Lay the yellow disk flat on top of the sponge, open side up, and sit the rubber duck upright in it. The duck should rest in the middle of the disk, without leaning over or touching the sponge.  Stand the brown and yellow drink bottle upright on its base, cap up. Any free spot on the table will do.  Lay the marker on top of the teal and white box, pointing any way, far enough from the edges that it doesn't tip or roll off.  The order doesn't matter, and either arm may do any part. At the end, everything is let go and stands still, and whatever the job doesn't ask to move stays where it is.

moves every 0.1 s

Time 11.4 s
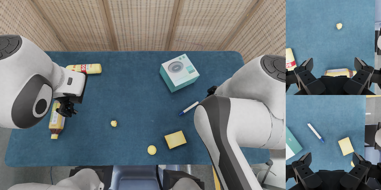C569 R564644286500600500492500400085e554559168 L441642297502600502491502400085e428560178

R494505500500501499481
R489509500500502498481
R479517500500503496484
R474522500499505495493
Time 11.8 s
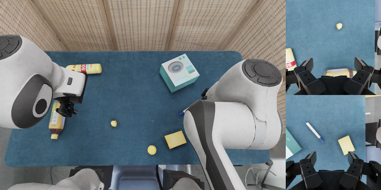C569 R559648286504600499488500401066e553559169 L441642297502600502491502400085e428560178

R472524499499505495500
R473524499499505496500
R475523497500505496500
R474524496500505495500
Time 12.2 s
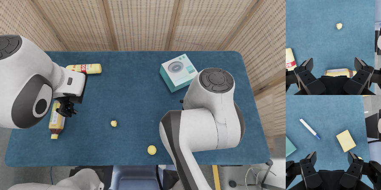C569 R548658284511599498481500402066e551558172 L441642297502600502491502400085e428560178

R474524494499505495500
R475524493499505495500
R476524493499505495500
R476525492499505495500
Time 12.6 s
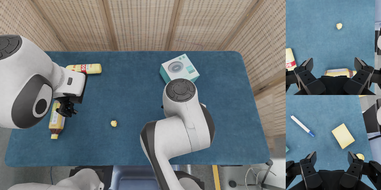C569 R538667281518598495474500404066e549556177 L441642297502600502491502400085e428560178

R476526490499505496500
R477525489499505496500
R478525487499505496500
R479525486498505495500
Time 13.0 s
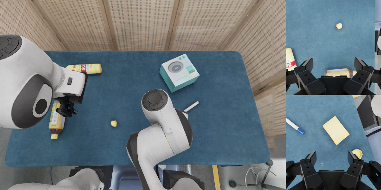C569 R528678276523597492467500406066e547554184 L441642297502600502491502400085e428560178

R480525486498505495500
R481525486498505495500
R481525485499505496500
R483525484498505496500
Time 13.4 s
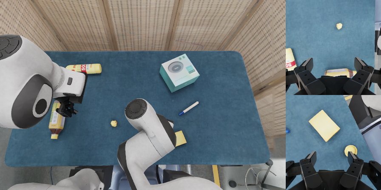C569 R522687270528595487460500408066e545553193 L441642297502600502491502400085e428560178

R484525483498504495500
R485525483498504495500
R490515491499503497500
R493513491499503498500
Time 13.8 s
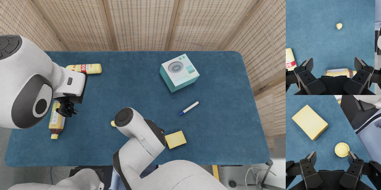C569 R516696262533593483455499411066e543553206 L441642297502600502491502400085e428560178

R494513492500503498500
R491517487499502497500
R494511493
R497507497499502499500
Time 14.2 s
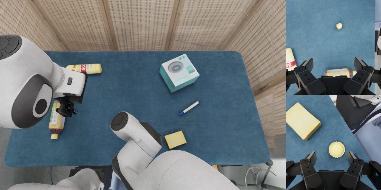C569 R513701259535592481452500412066e543553213 L441642297502600502491502400085e428560178

R498507496
R497510493499501498500
R497508496
R498506497
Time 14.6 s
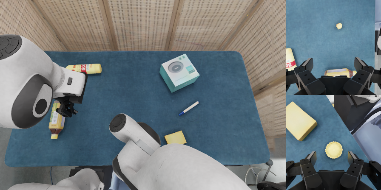C569 R513704257536591479451500413066e543554217 L441642297502600502491502400085e428560178

R498504498500501500500
R499505497
R499507498
R499507498
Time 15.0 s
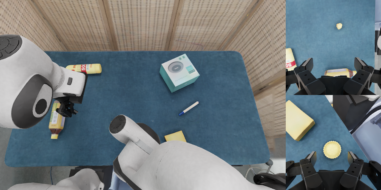C569 R512706255536591479450500414066e543554220 L441642297502600502491502400085e428560178

R500504499
hold
hold
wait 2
R504506499
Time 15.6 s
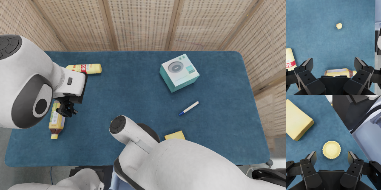C569 R512707255536591479450500413066e543555222 L441642297502600502491502400085e428560178

R506511498
R506513497
R503510498
R502506500
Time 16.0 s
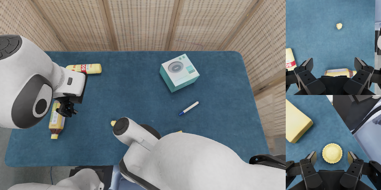C569 R514711254536591479450500413066e544556226 L441642297502600502491502400085e428560178

R502507499
R502507498
R502507498
R502506499
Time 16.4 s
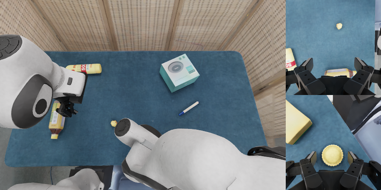C569 R516713254536591479450500413066e544557229 L441642297502600502491502400085e428560178

R501504499500500500460
R500503499500500500460
R499501500500500500460
R499501500500500500460
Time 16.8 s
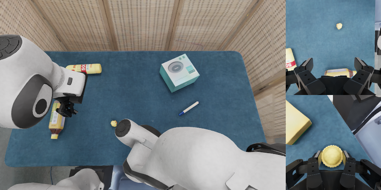C569 R516714254536591479450500413043e544557230 L441642297502600502491502400085e428560178

R499501500500500500460
R499501500500501500460
R499501500500501500460
R499501500499500500460
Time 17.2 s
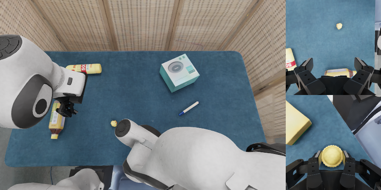C569 R516714254536591479450500414042e544557229 L441642297502600502491502400085e428560178

R498492502499501500490
R497483505
R507473510500506500490
R517471512500510499490
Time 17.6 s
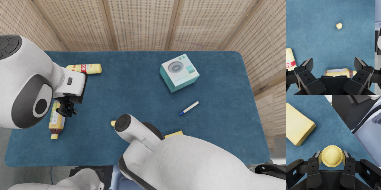C569 R517707257535591477444501417042e544555222 L441642297502600502491502400085e428560178

R526480511499510500490
R526488510499509500490
R527494508500510501490
R529494508500510500490
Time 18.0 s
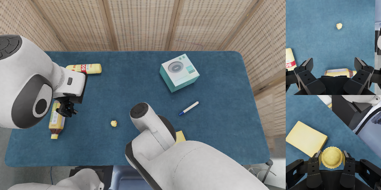C569 R528702261531591472432500426042e545553213 L441642297502600502491502400085e428560178

R530495508500509500490
R529497507499508500490
R517498505499505500490
R515500504500504500490
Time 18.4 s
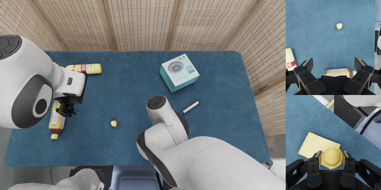C569 R538701264528591468425500434042e547553213 L441642297502600502491502400085e428560178

R513501504500505500490
R519502505500506500490
R513502504500503500490
R506504502500502500490
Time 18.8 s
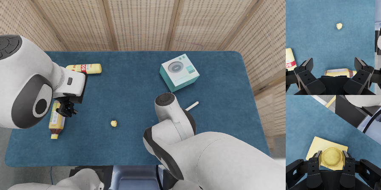C569 R543702266526591467421500439042e548553215 L441642297502600502491502400085e428560178

R504505501
R507506502500502500490
R506506503500503500490
R505505502
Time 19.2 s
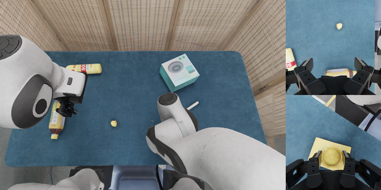C569 R546704266524591466419500442042e550553218 L441642297502600502491502400085e428560178

R503505502
R503507501500501500490
R501505501
R501502501
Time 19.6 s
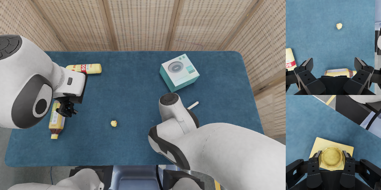C569 R547706267524591465418500443042e551554221 L441642297502600502491502400085e428560178

hold
hold
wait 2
R500502500
R500505500
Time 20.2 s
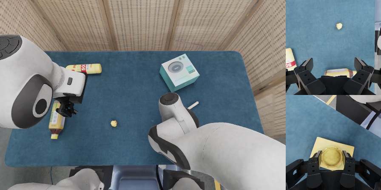C569 R547706267524591466418500443042e551554221 L441642297502600502491502400085e428560178

R499505500500500500514
R499503501500501500513
R500500501500501500513
R500500501500500500508
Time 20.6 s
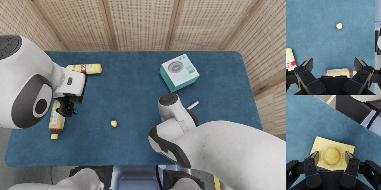C569 R547707267524591466418500443055e551554222 L441642297502600502491502400085e428560178

R499495502
R498490504
R495481507
R492476508
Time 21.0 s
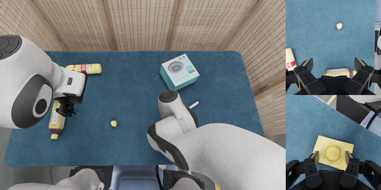C569 R546702269525591466418501443055e550553219 L441642297502600502491502400085e428560178

R494484505
R498495501
R500503498
R500502500
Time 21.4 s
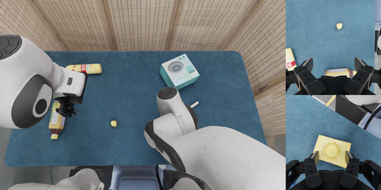C569 R545700270524591465418500443055e549553215 L441642297502600502491502400085e428560178

hold
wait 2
R496497502501496502500
R491494503503493503500
R481493505505488504500
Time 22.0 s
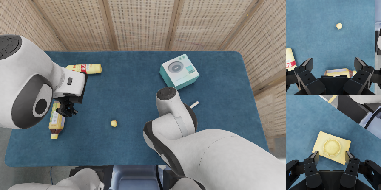C569 R542698272524592470423500436055e548553213 L441642297502600502491502400085e428560178

R474494505507484505500
R470497507507483507500
R473498507506484507500
R473499508505484507500
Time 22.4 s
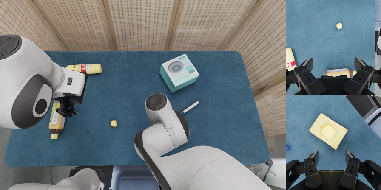C569 R531696275521596485441500419055e545552206 L441642297502600502491502400085e428560178

R472500508505483508500
R471499508504483508500
R473499507504484508500
R472500508503484509500
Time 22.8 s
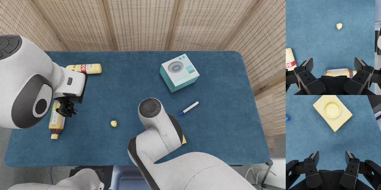C569 R519696279513599496464501407055e545552205 L441642297502600502491502400085e428560178

R471501508502483509500
R472502508502483509500
R471500509502483509500
R471500508501483510500
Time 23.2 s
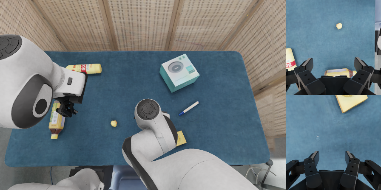C569 R507696282501600501489501401055e546552209 L441642297502600502491502400085e428560178

R471501508499484510500
R471501509499484510500
R471501509499483509500
R470501508499483509500
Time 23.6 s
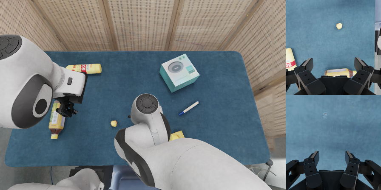C569 R495696285488599499515500401055e545553216 L441642297502600502491502400085e428560178

R470502507498483510500
R471503508497483510500
R471503507496483509500
R470503507495483509500
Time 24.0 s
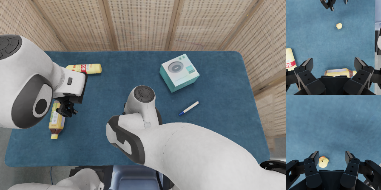C569 R484697288477597490540500408055e544556225 L441642297502600502491502400085e428560178

R470503507495484509500
R473504506495485508500
R477504504496487506500
R481504503496489505500
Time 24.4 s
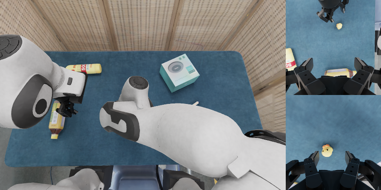C569 R473698291470593479558500418055e543559235 L441642297502600502491502400085e428560178

R490502501498495502500
R492503501498496502500
R492503499498495502500
R490505500497495502500
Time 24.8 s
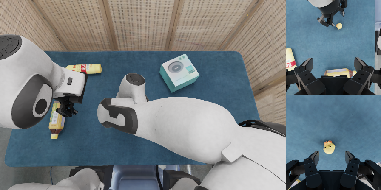C569 R470699291469592475563500422055e542561239 L441642297502600502491502400085e428560178

R492505502498496502500
R494503500499496502500
R494503499
R494504498
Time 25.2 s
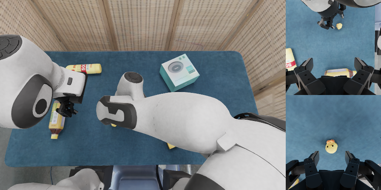C569 R468701291469591472567501426055e542563243 L441642297502600502491502400085e428560178

R495506499
R497504499
R498501500
hold
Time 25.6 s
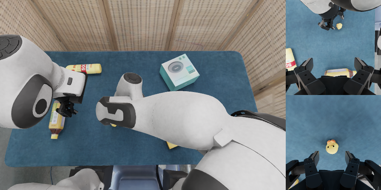C569 R467702291468591472567501426055e542564244 L441642297502600502491502400085e428560178

hold
hold
hold
R498507498
R496513497
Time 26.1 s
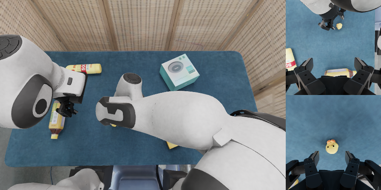C569 R466703290469591472567500426055e541565245 L441642297502600502491502400085e428560178

R495515498
R496512499
R498507500
R498507500
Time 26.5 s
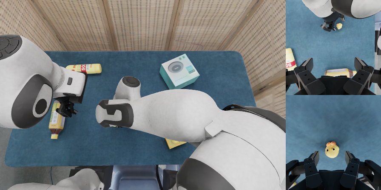C569 R465707289468591472567500426055e540567248 L441642297502600502491502400085e428560178

R498508500
R497508500
R497507499
R498505499500500500460
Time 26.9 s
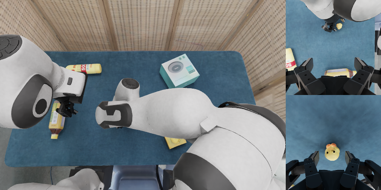C569 R464710289468591472567500426053e539568250 L441642297502600502491502400085e428560178

R499503500500500500460
R500501502500500500460
R500501501500500500460
R500501500500500500467
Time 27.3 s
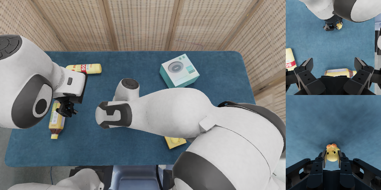C569 R464710289468591472567500426021e539569250 L441642297502600502491502400085e428560178

R500501500500500500476
R500501500500500500481
R500501500500500500481
R505493501500499500481
R511486503
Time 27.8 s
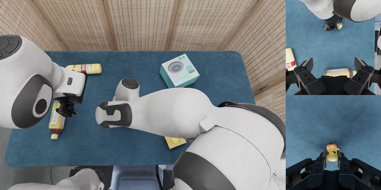C569 R465709289469591471568500426019e540568249 L441642297502600502491502400085e428560178

R523479501500494500490
R530479497500491500490
R532484492499490500490
R532487492500490500490
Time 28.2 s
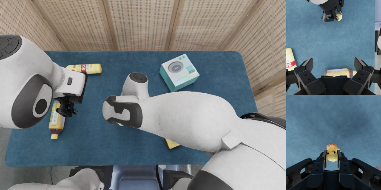C569 R477702288472591468576500435019e544562242 L441642297502600502491502400085e428560178

R532489491500490500490
R533490491500490500490
R533492489499490500490
R533493490500491500490
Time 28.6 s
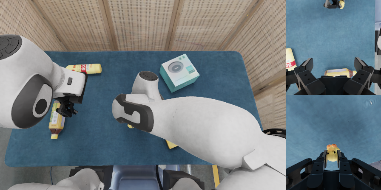C569 R490699285477590464585500447019e547559235 L441642297502600502491502400085e428560178

R534493489500491500490
R534493488500490500490
R533494488500490500490
R533495490500490500490
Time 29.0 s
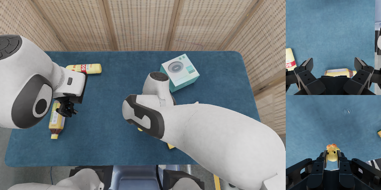C569 R503697281483590461592500460019e549556228 L441642297502600502491502400085e428560178

R534496489500490499490
R534496489500490499490
R533496488500490500490
R534496488500491500490
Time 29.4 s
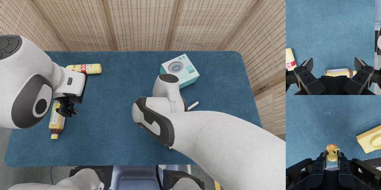C569 R517695276489591459597500474019e550554222 L441642297502600502491502400085e428560178

R534497488500491500490
R534497489500490500490
R533498488500490500490
R534499489500490500490
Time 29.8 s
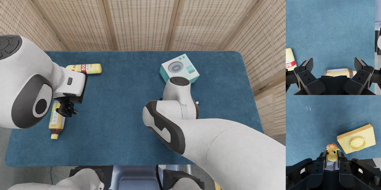C569 R531695272495591458599500488019e551553216 L441642297502600502491502400085e428560178

R521499492500494500490
R517500494500496500490
R517501494500494500490
R522502492500494500490
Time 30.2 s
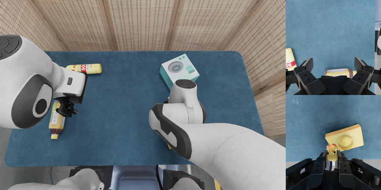C569 R539695269498590457600500497019e551552214 L441642297502600502491502400085e428560178

R514501495500497500490
R509502498501497500490
R508503497500497500490
R510504496500497500490
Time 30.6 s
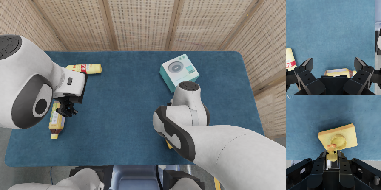C569 R543696268500590457600500501019e551552213 L441642297502600502491502400085e428560178

R509503497
R507503498501498500490
R505503498
R505504499
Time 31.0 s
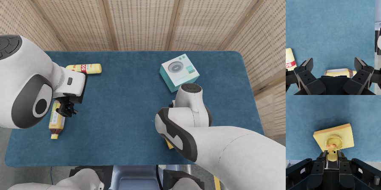C569 R545697267501591458600500503019e552552213 L441642297502600502491502400085e428560178

R504505499
R504505499
R502504499
hold
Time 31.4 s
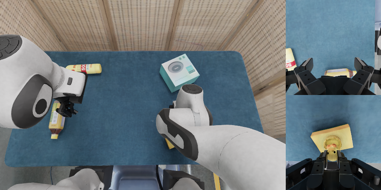C569 R546699267501591458600500503019e552552215 L441642297502600502491502400085e428560178

hold
hold
R500503501
R499505502
R499505502
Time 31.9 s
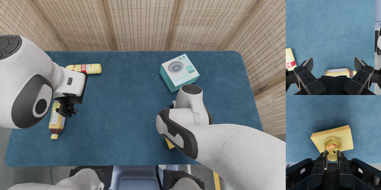C569 R546700267501591458600501504019e553553216 L441642297502600502491502400085e428560178

R500505501
R501506501
R501506500
R500505500
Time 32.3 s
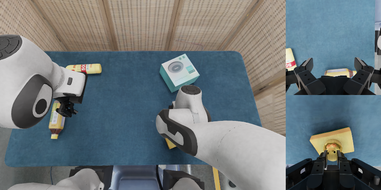C569 R546702268501591458600501503019e553553219 L441642297502600502491502400085e428560178

R500503500
R500502500
hold
hold
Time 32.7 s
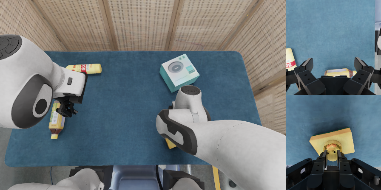C569 R546703268501591458600500503019e553553220 L441642297502600502491502400085e428560178

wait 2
R500501500
R501502501
R501502501500499500523
R500501501500499500523
R499500501500500500523
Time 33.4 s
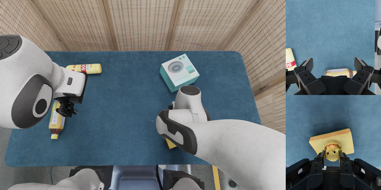C569 R546703268502591458600500504031e553553220 L441642297502600502491502400085e428560178

R499499501500500500515
R500493503499500500506
R500488506
R500477510
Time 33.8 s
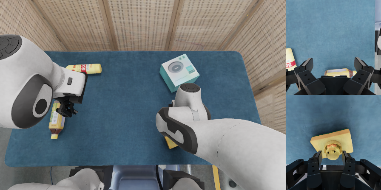C569 R546700270502591458600500504042e553553219 L441642297502600502491502400085e428560178

R499472512
R499481507
R499494502
R500503497
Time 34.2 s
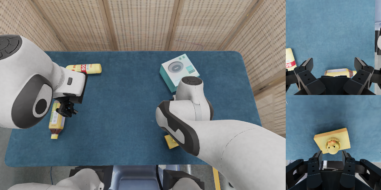C569 R546694272502590457600500504042e552552215 L441642297502600502491502400085e428560178

hold
hold
hold
hold
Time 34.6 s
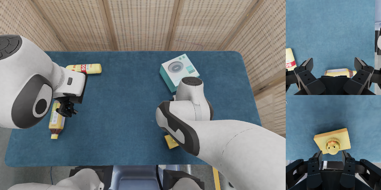C569 R546694272502590457600500504042e552552215 L441642297502600502491502400085e428560178

hold
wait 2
R502497504502504500492
R505494508503507500492
R511495516506512500494
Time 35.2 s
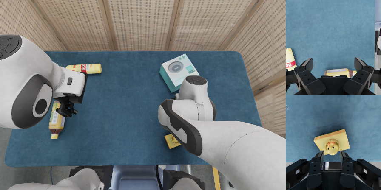C569 R547693275499592460600500496034e553552213 L441642297502600502491502400085e428560178

R515499521507516499500
R517504525507517499500
R516505524507516499500
R514506525507517498500
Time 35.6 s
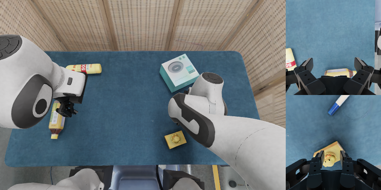C569 R554693284491595472596500472034e555552215 L441642297502600502491502400085e428560178

R515506524507517497500
R515507524506516497500
R516507525506517497500
R516508524506517497500
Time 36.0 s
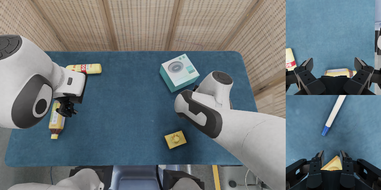C569 R560695294490598483586500448034e557553219 L441642297502600502491502400085e428560178

R516508524507516496500
R515509523506516495500
R515510524505517495500
R514511522504516495500
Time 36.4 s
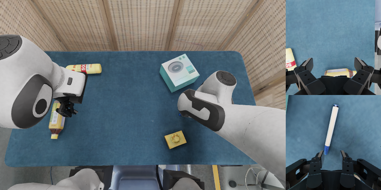C569 R566699304493600493570500429034e560554225 L441642297502600502491502400085e428560178

R513511518504513495500
R510510513503510496500
R505505507502505498500
R503506506501504498500
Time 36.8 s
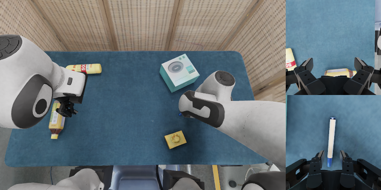C569 R570701309497600498561500421034e562556230 L441642297502600502491502400085e428560178

R503507506501505498500
R504509506501504498500
R504508506501504498500
R503506505501503498500
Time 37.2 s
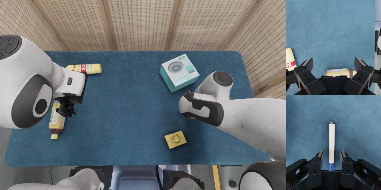C569 R571704310499600499556500417034e563557233 L441642297502600502491502400085e428560178

R501506504
R501508502501501500500
R502507502
R501504501
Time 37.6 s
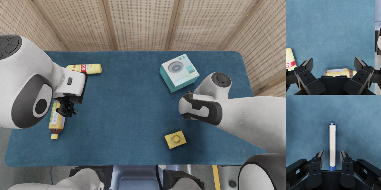C569 R572706311499600500555500416034e564558235 L441642297502600502491502400085e428560178

hold
hold
hold
hold
R500507500
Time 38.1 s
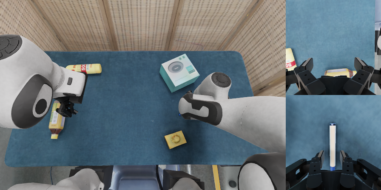C569 R572707311499600500555500416034e564559236 L441642297502600502491502400085e428560178

R500512500
R500515500
R501511501
R501507502
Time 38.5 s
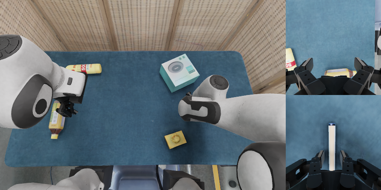C569 R572711311499600500555500416034e565560239 L441642297502600502491502400085e428560178

R500507501
R499508501
R499507501
R500506501
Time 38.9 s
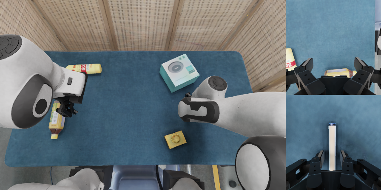C569 R572714311499600500555500416034e566562241 L441642297502600502491502400085e428560178

R500504501500500499493
R500503501500500500493
R500501501500500500467
R500501500500500500473
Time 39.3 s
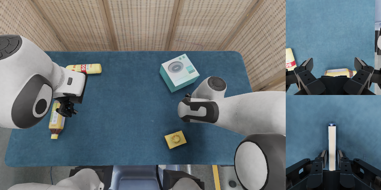C569 R572714311500600500555500416019e566562242 L441642297502600502491502400085e428560178

R500501500500500500476
R499502500500500500485
R499502500500500500486
R499502500500500500486
R499502500500500500486
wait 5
R499491501
R499481501
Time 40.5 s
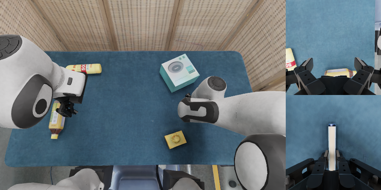C569 R572713312500600500555500416014e565561241 L441642297502600502491502400085e428560178

R498461505
R497450508
R495451516
R493459522
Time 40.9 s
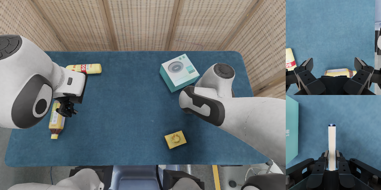C569 R570695317500600501555500416014e561556229 L441642297502600502491502400085e428560178

R492472526
R492478526
R492484527
R492488530
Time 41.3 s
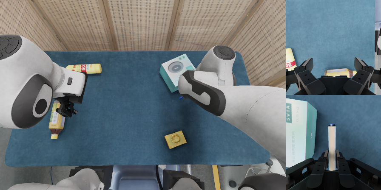C569 R567686328500600501555501416014e561556231 L441642297502600502491502400085e428560178

R492491531
R491493531
R491494531
R491495532
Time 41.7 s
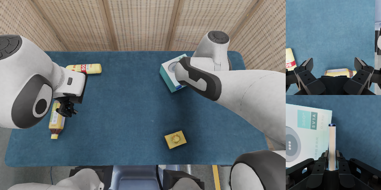C569 R563683341500600500555501416014e562560239 L441642297502600502491502400085e428560178

R492497533
R492498532
R495498519
R496499516
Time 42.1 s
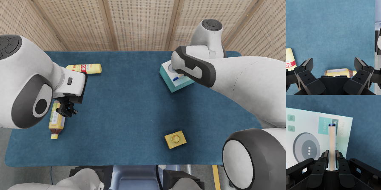C569 R560683352500600500555500416014e563565247 L441642297502600502491502400085e428560178

R496499516
R495501521
R496501513
R499502508
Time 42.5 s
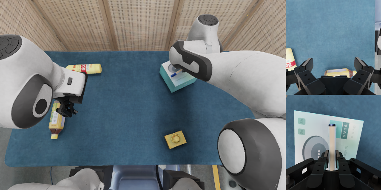C569 R558684358500600500555500416014e563568252 L441642297502600502491502400085e428560178

R499502506
R498504509
R499504508
R499502507
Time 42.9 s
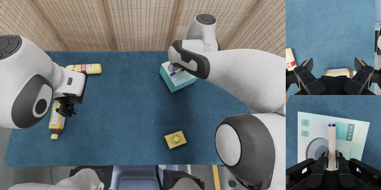C569 R557686361500600500555500416014e563570254 L441642297502600502491502400085e428560178

R500499504
R499502502
R500504502
R500504502
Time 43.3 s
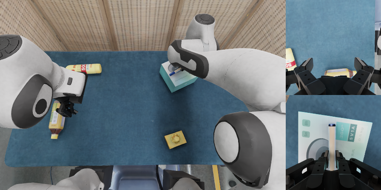C569 R557688361500600500555500416014e563571255 L441642297502600502491502400085e428560178

R500501503
R501498501
R501498500
hold
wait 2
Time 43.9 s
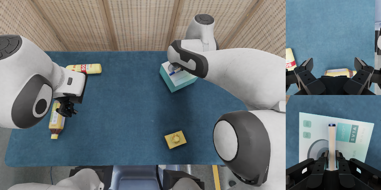C569 R557688362500600500555500416014e563571256 L441642297502600502491502400085e428560178

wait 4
R500502500
R500505500
R500504500500500500515
R500502502500500500515
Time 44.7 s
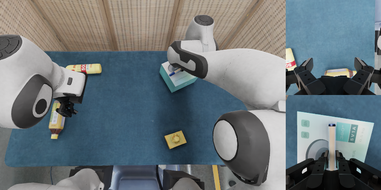C569 R557689361500600500555500416014e563571256 L441642297502600502491502400085e428560178

R500500502500500500515
R500499501500500500508
R500495501
R500490501
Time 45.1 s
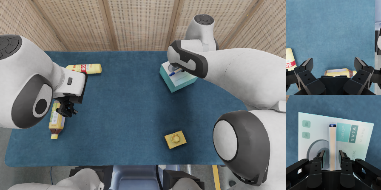C569 R557687362500600500555500416029e563571255 L441642297502600502491502400085e428560178

R500477500
R499468499
R499468499500500501540
R499474500500500501540
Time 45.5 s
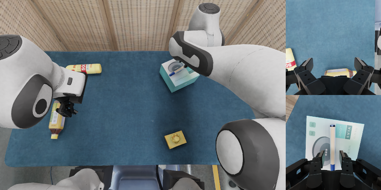C569 R557675362501600500554500416036e562567251 L441642297502600502491502400085e428560178

R499490500500500501540
R499498500499500501540
R499502500499500501535
R499501501500500501526
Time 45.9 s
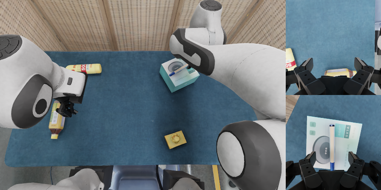C569 R557674362500600499554499416072e562567251 L441642297502600502491502400085e428560178

R499500501500500501518
R499500501500500500508
hold
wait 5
L495504499500496500500
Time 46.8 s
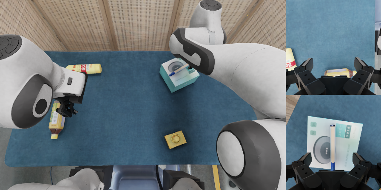C569 R557674362500600500554500416085e562567251 L441642297502600502492502400085e429560178

L491509499500492500500
L483516498500487500500
L480520497500483499500
L477521497500482499500
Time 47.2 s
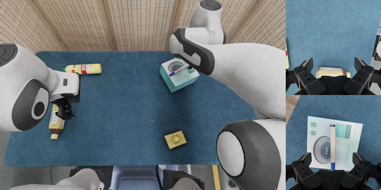C569 R557674362500600500554499416085e562567251 L435647296502600501509501400085e431560177

L478521497501482500500
L479520497501482500500
L479521497500482500500
L478521498500482500500
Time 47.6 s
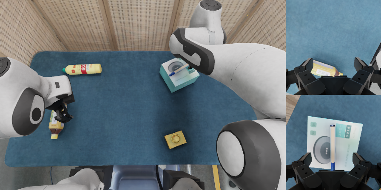C569 R557674362500600500554499416085e562567251 L425657294503600502539501408085e435560178

L478522499500482499500
L478522498501482499500
L478522498501482500500
L479521498500482500500
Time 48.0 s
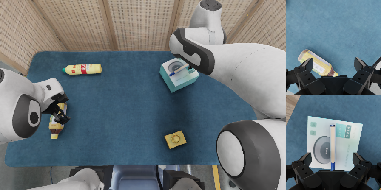C569 R557674362500600500554499416085e562567251 L416665293503600504563501422085e438558182

L479522498500482500500
L478522499500482500500
L478522498501482500500
L479522498501482499500
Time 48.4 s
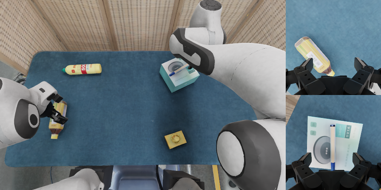C569 R557674362500600500554499416085e562567251 L407674291502600504581501442085e439555190

L479522498501482499500
L479523498500482500500
L479523499500482500500
L480523499501482500500
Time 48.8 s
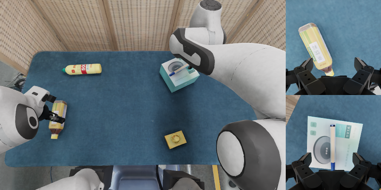C569 R557674362500600500554499416085e562567251 L399682290502600505593500463085e437553198

L480523498501482500500
L482522498501484500500
L485519500500486500500
L488515501500489500500
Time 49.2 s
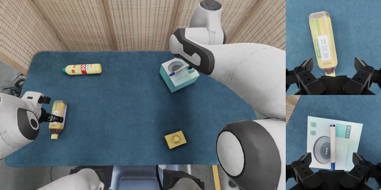C569 R557674362500600500554499416085e562567251 L392692289501600506599500488085e433551210

L493508501500494500500
L495507501501496500500
L495507500501495500500
L494509499500495500500
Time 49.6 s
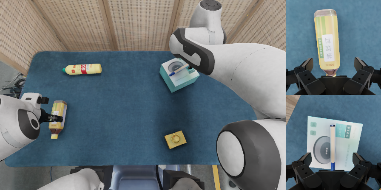C569 R557674362500600500554499416085e562567251 L389695289501600507600500496085e431551214

L495509500500495500500
L496506502500496500500
L497507501
L496508500
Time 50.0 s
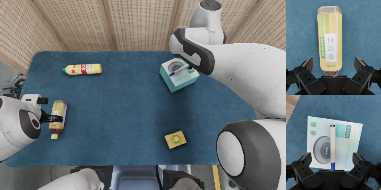C569 R557674362500600500554499416085e562567251 L388697289500600506600500500085e429552218

L497506501
L498503501
hold
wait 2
L499507501500499500500
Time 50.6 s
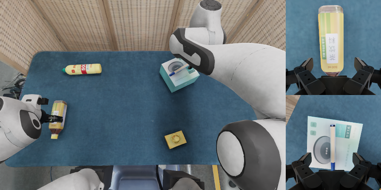C569 R557674362500600500554499416085e562567251 L387699289500600507600500500085e427552220

L498514502
L498521503
L498520504500499500500
L498515504
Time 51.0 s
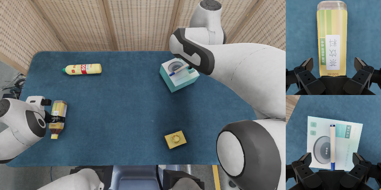C569 R557674362500600500554499416085e562567251 L387706290500600506600500502085e423553229

L498511503
L498509502
L499508501
L499508501
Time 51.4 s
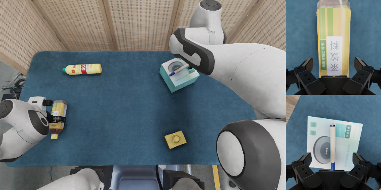C569 R557674362500600500554499416085e562567251 L386709290500600506600500502085e421555234

L500506501
L500506502
L500506502
L500504501501499500487
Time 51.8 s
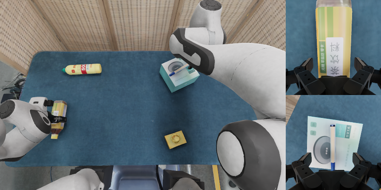C569 R557674362500600500554499416085e562567251 L386711290500600506600500502083e420556236

L500502500500499500487
L500500500500500500460
L500500500500500500460
L500501500500500500460
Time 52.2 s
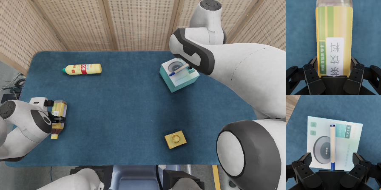C569 R557674362500600500554499416085e562567251 L386712290500600507600500503058e420556237

L500501500500500500460
L500501500500500500460
L500501500500500500460
L500501500500500500460
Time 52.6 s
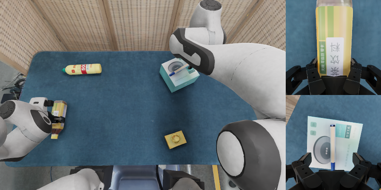C569 R557674362500600500554499416085e562567251 L386712290500600507600499503055e420556237

hold
L500493499498499500490
L501484499496498500490
L501477497489496500490
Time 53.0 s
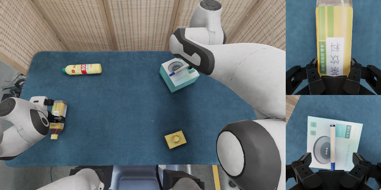C569 R557674362500600500554499416085e562567251 L387709290501600502600499505055e421555234

L499473497485494500490
L499477498482493499490
L501480499483493498490
L503482497483493498490
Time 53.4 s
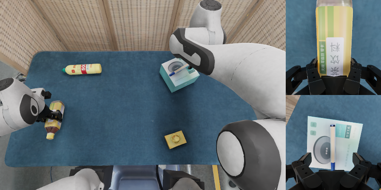C569 R557674362500600500554499416085e562567251 L388701288504597478599499515055e423554231

L501483497483493498490
L500483498483493497490
L501484498483493496490
L502484497483492496490
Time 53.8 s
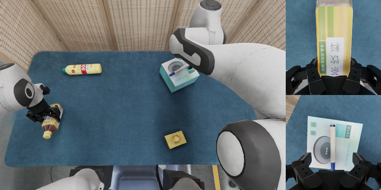C569 R557674362500600500554499416085e562567251 L388695286512589455597500525055e421556237

L503484497483492496490
L503484497484493495490
L502485498484493494490
L502486497484493494490
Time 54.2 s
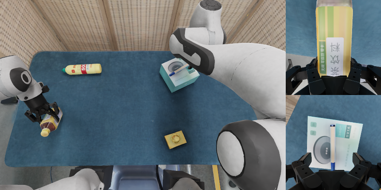C569 R557674362500600500554499416085e562567251 L390691284523575438594500535055e417560247

L502486496483492493490
L502487497484492493490
L502487497484492492490
L501488498485493492490
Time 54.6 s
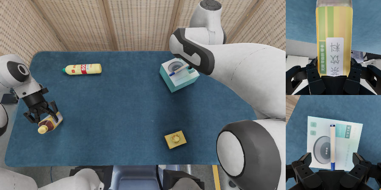C569 R557674362500600500554499416085e562567251 L391687282538556426589500545055e412568257

L502489497484493492490
L502490498485493492490
L503491498485492491490
L502492498485492490490
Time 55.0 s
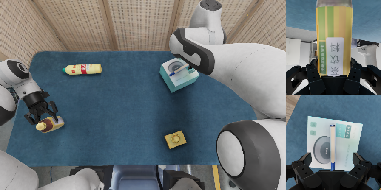C569 R557674362500600500554499416085e562567251 L392685280551533421584500554055e405577267

L501492498485492490490
L501494500486492490490
L501494500486492489490
L501497500488494490490
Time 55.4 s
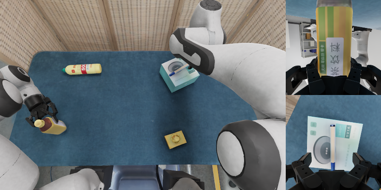C569 R557674362500600500554499416085e562567251 L393685279563509423578500563055e399589273

L500500501490495492490
L500499502494497495490
L500496502497498497490
L499499502
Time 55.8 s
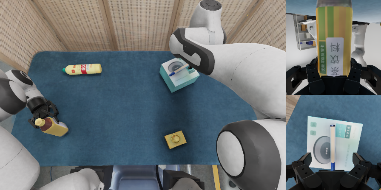C569 R557674362500600500554499416085e562567251 L393687279566500425575500566055e395596276

L500499501
L500498500
L500495501
L499493501
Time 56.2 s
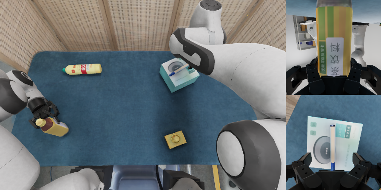C569 R557674362500600500554499416085e562567251 L393689279566500425575500566055e395597277

L500493501
L500493500
L500496500
L500498500
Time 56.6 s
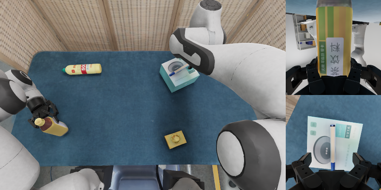C569 R557674362500600500554499416085e562567251 L393687279566500425575500566055e395596276

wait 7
L500503500
L500506500
L500506500
L500507500
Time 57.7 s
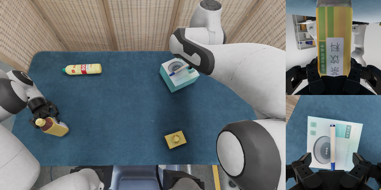C569 R557674362500600500554499416085e562567251 L393688279566499425575500566055e395597277

L500507500
L499508500
L500509500
L500506501
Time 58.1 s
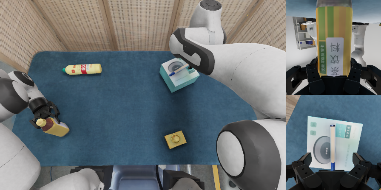C569 R557674362500600500554499416085e562567251 L393690279566499425575500566055e395599277

L500500500
hold
hold
hold
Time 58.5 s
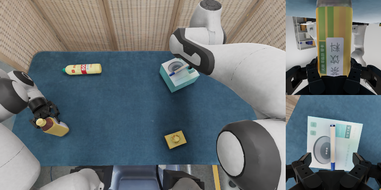C569 R557674362500600500554499416085e562567251 L393690279566499425575499566055e395598277

L500501499499500500531
L500501500499500500531
L499500501500500500531
L499503502501500500522
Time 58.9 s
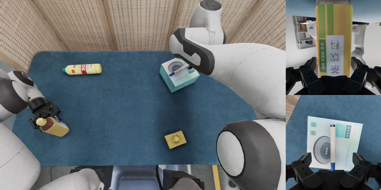C569 R557674362500600500554499416085e562567251 L393689279566499425575500566077e395599277

L500503501500500500513
L500502500
L497502503
L494500507
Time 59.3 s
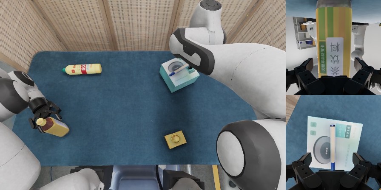C569 R557674362500600500554499416085e562567251 L393690280566499425575500566085e395600278

L488500514
L483500519
L480501522
L482500521
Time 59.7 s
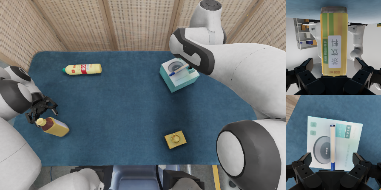C569 R557674362500600500554499416085e562567251 L386690287566499425575500566085e392606279

L489500513
L491500511
L491500510
L489500512
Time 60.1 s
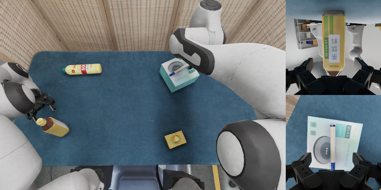C569 R557674362500600500554499416085e562567251 L382690292566499425575500566085e390612280

L491500510
L494500507
L495500506
L495500506
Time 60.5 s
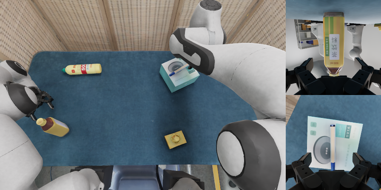C569 R557674362500600500554499416085e562567251 L380690294566499425575500566085e389617281

L495500506
L495500506
L496500504
L498500502
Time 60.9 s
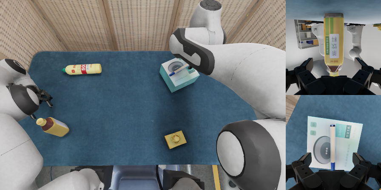C569 R557674362500600500554499416085e562567251 L378690296566499425575500566085e388620281

hold
hold
hold
hold
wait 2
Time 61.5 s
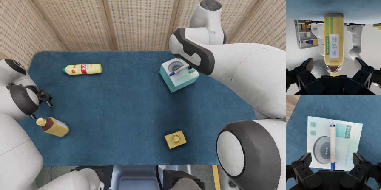C569 R557674362500600500554499416085e562567251 L378690296566498425575500566085e388620281

hold
hold
hold
hold
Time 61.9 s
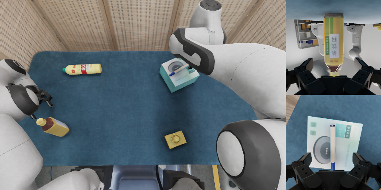C569 R557674362500600500554499416085e562567251 L378690296566498425575500566085e388620281

hold
hold
hold
hold
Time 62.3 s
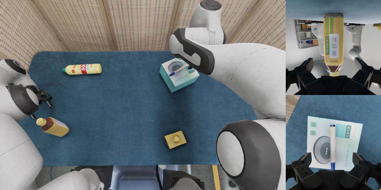C569 R557674362500600500554499416085e562567251 L378690296566498425575500566085e388620281

done
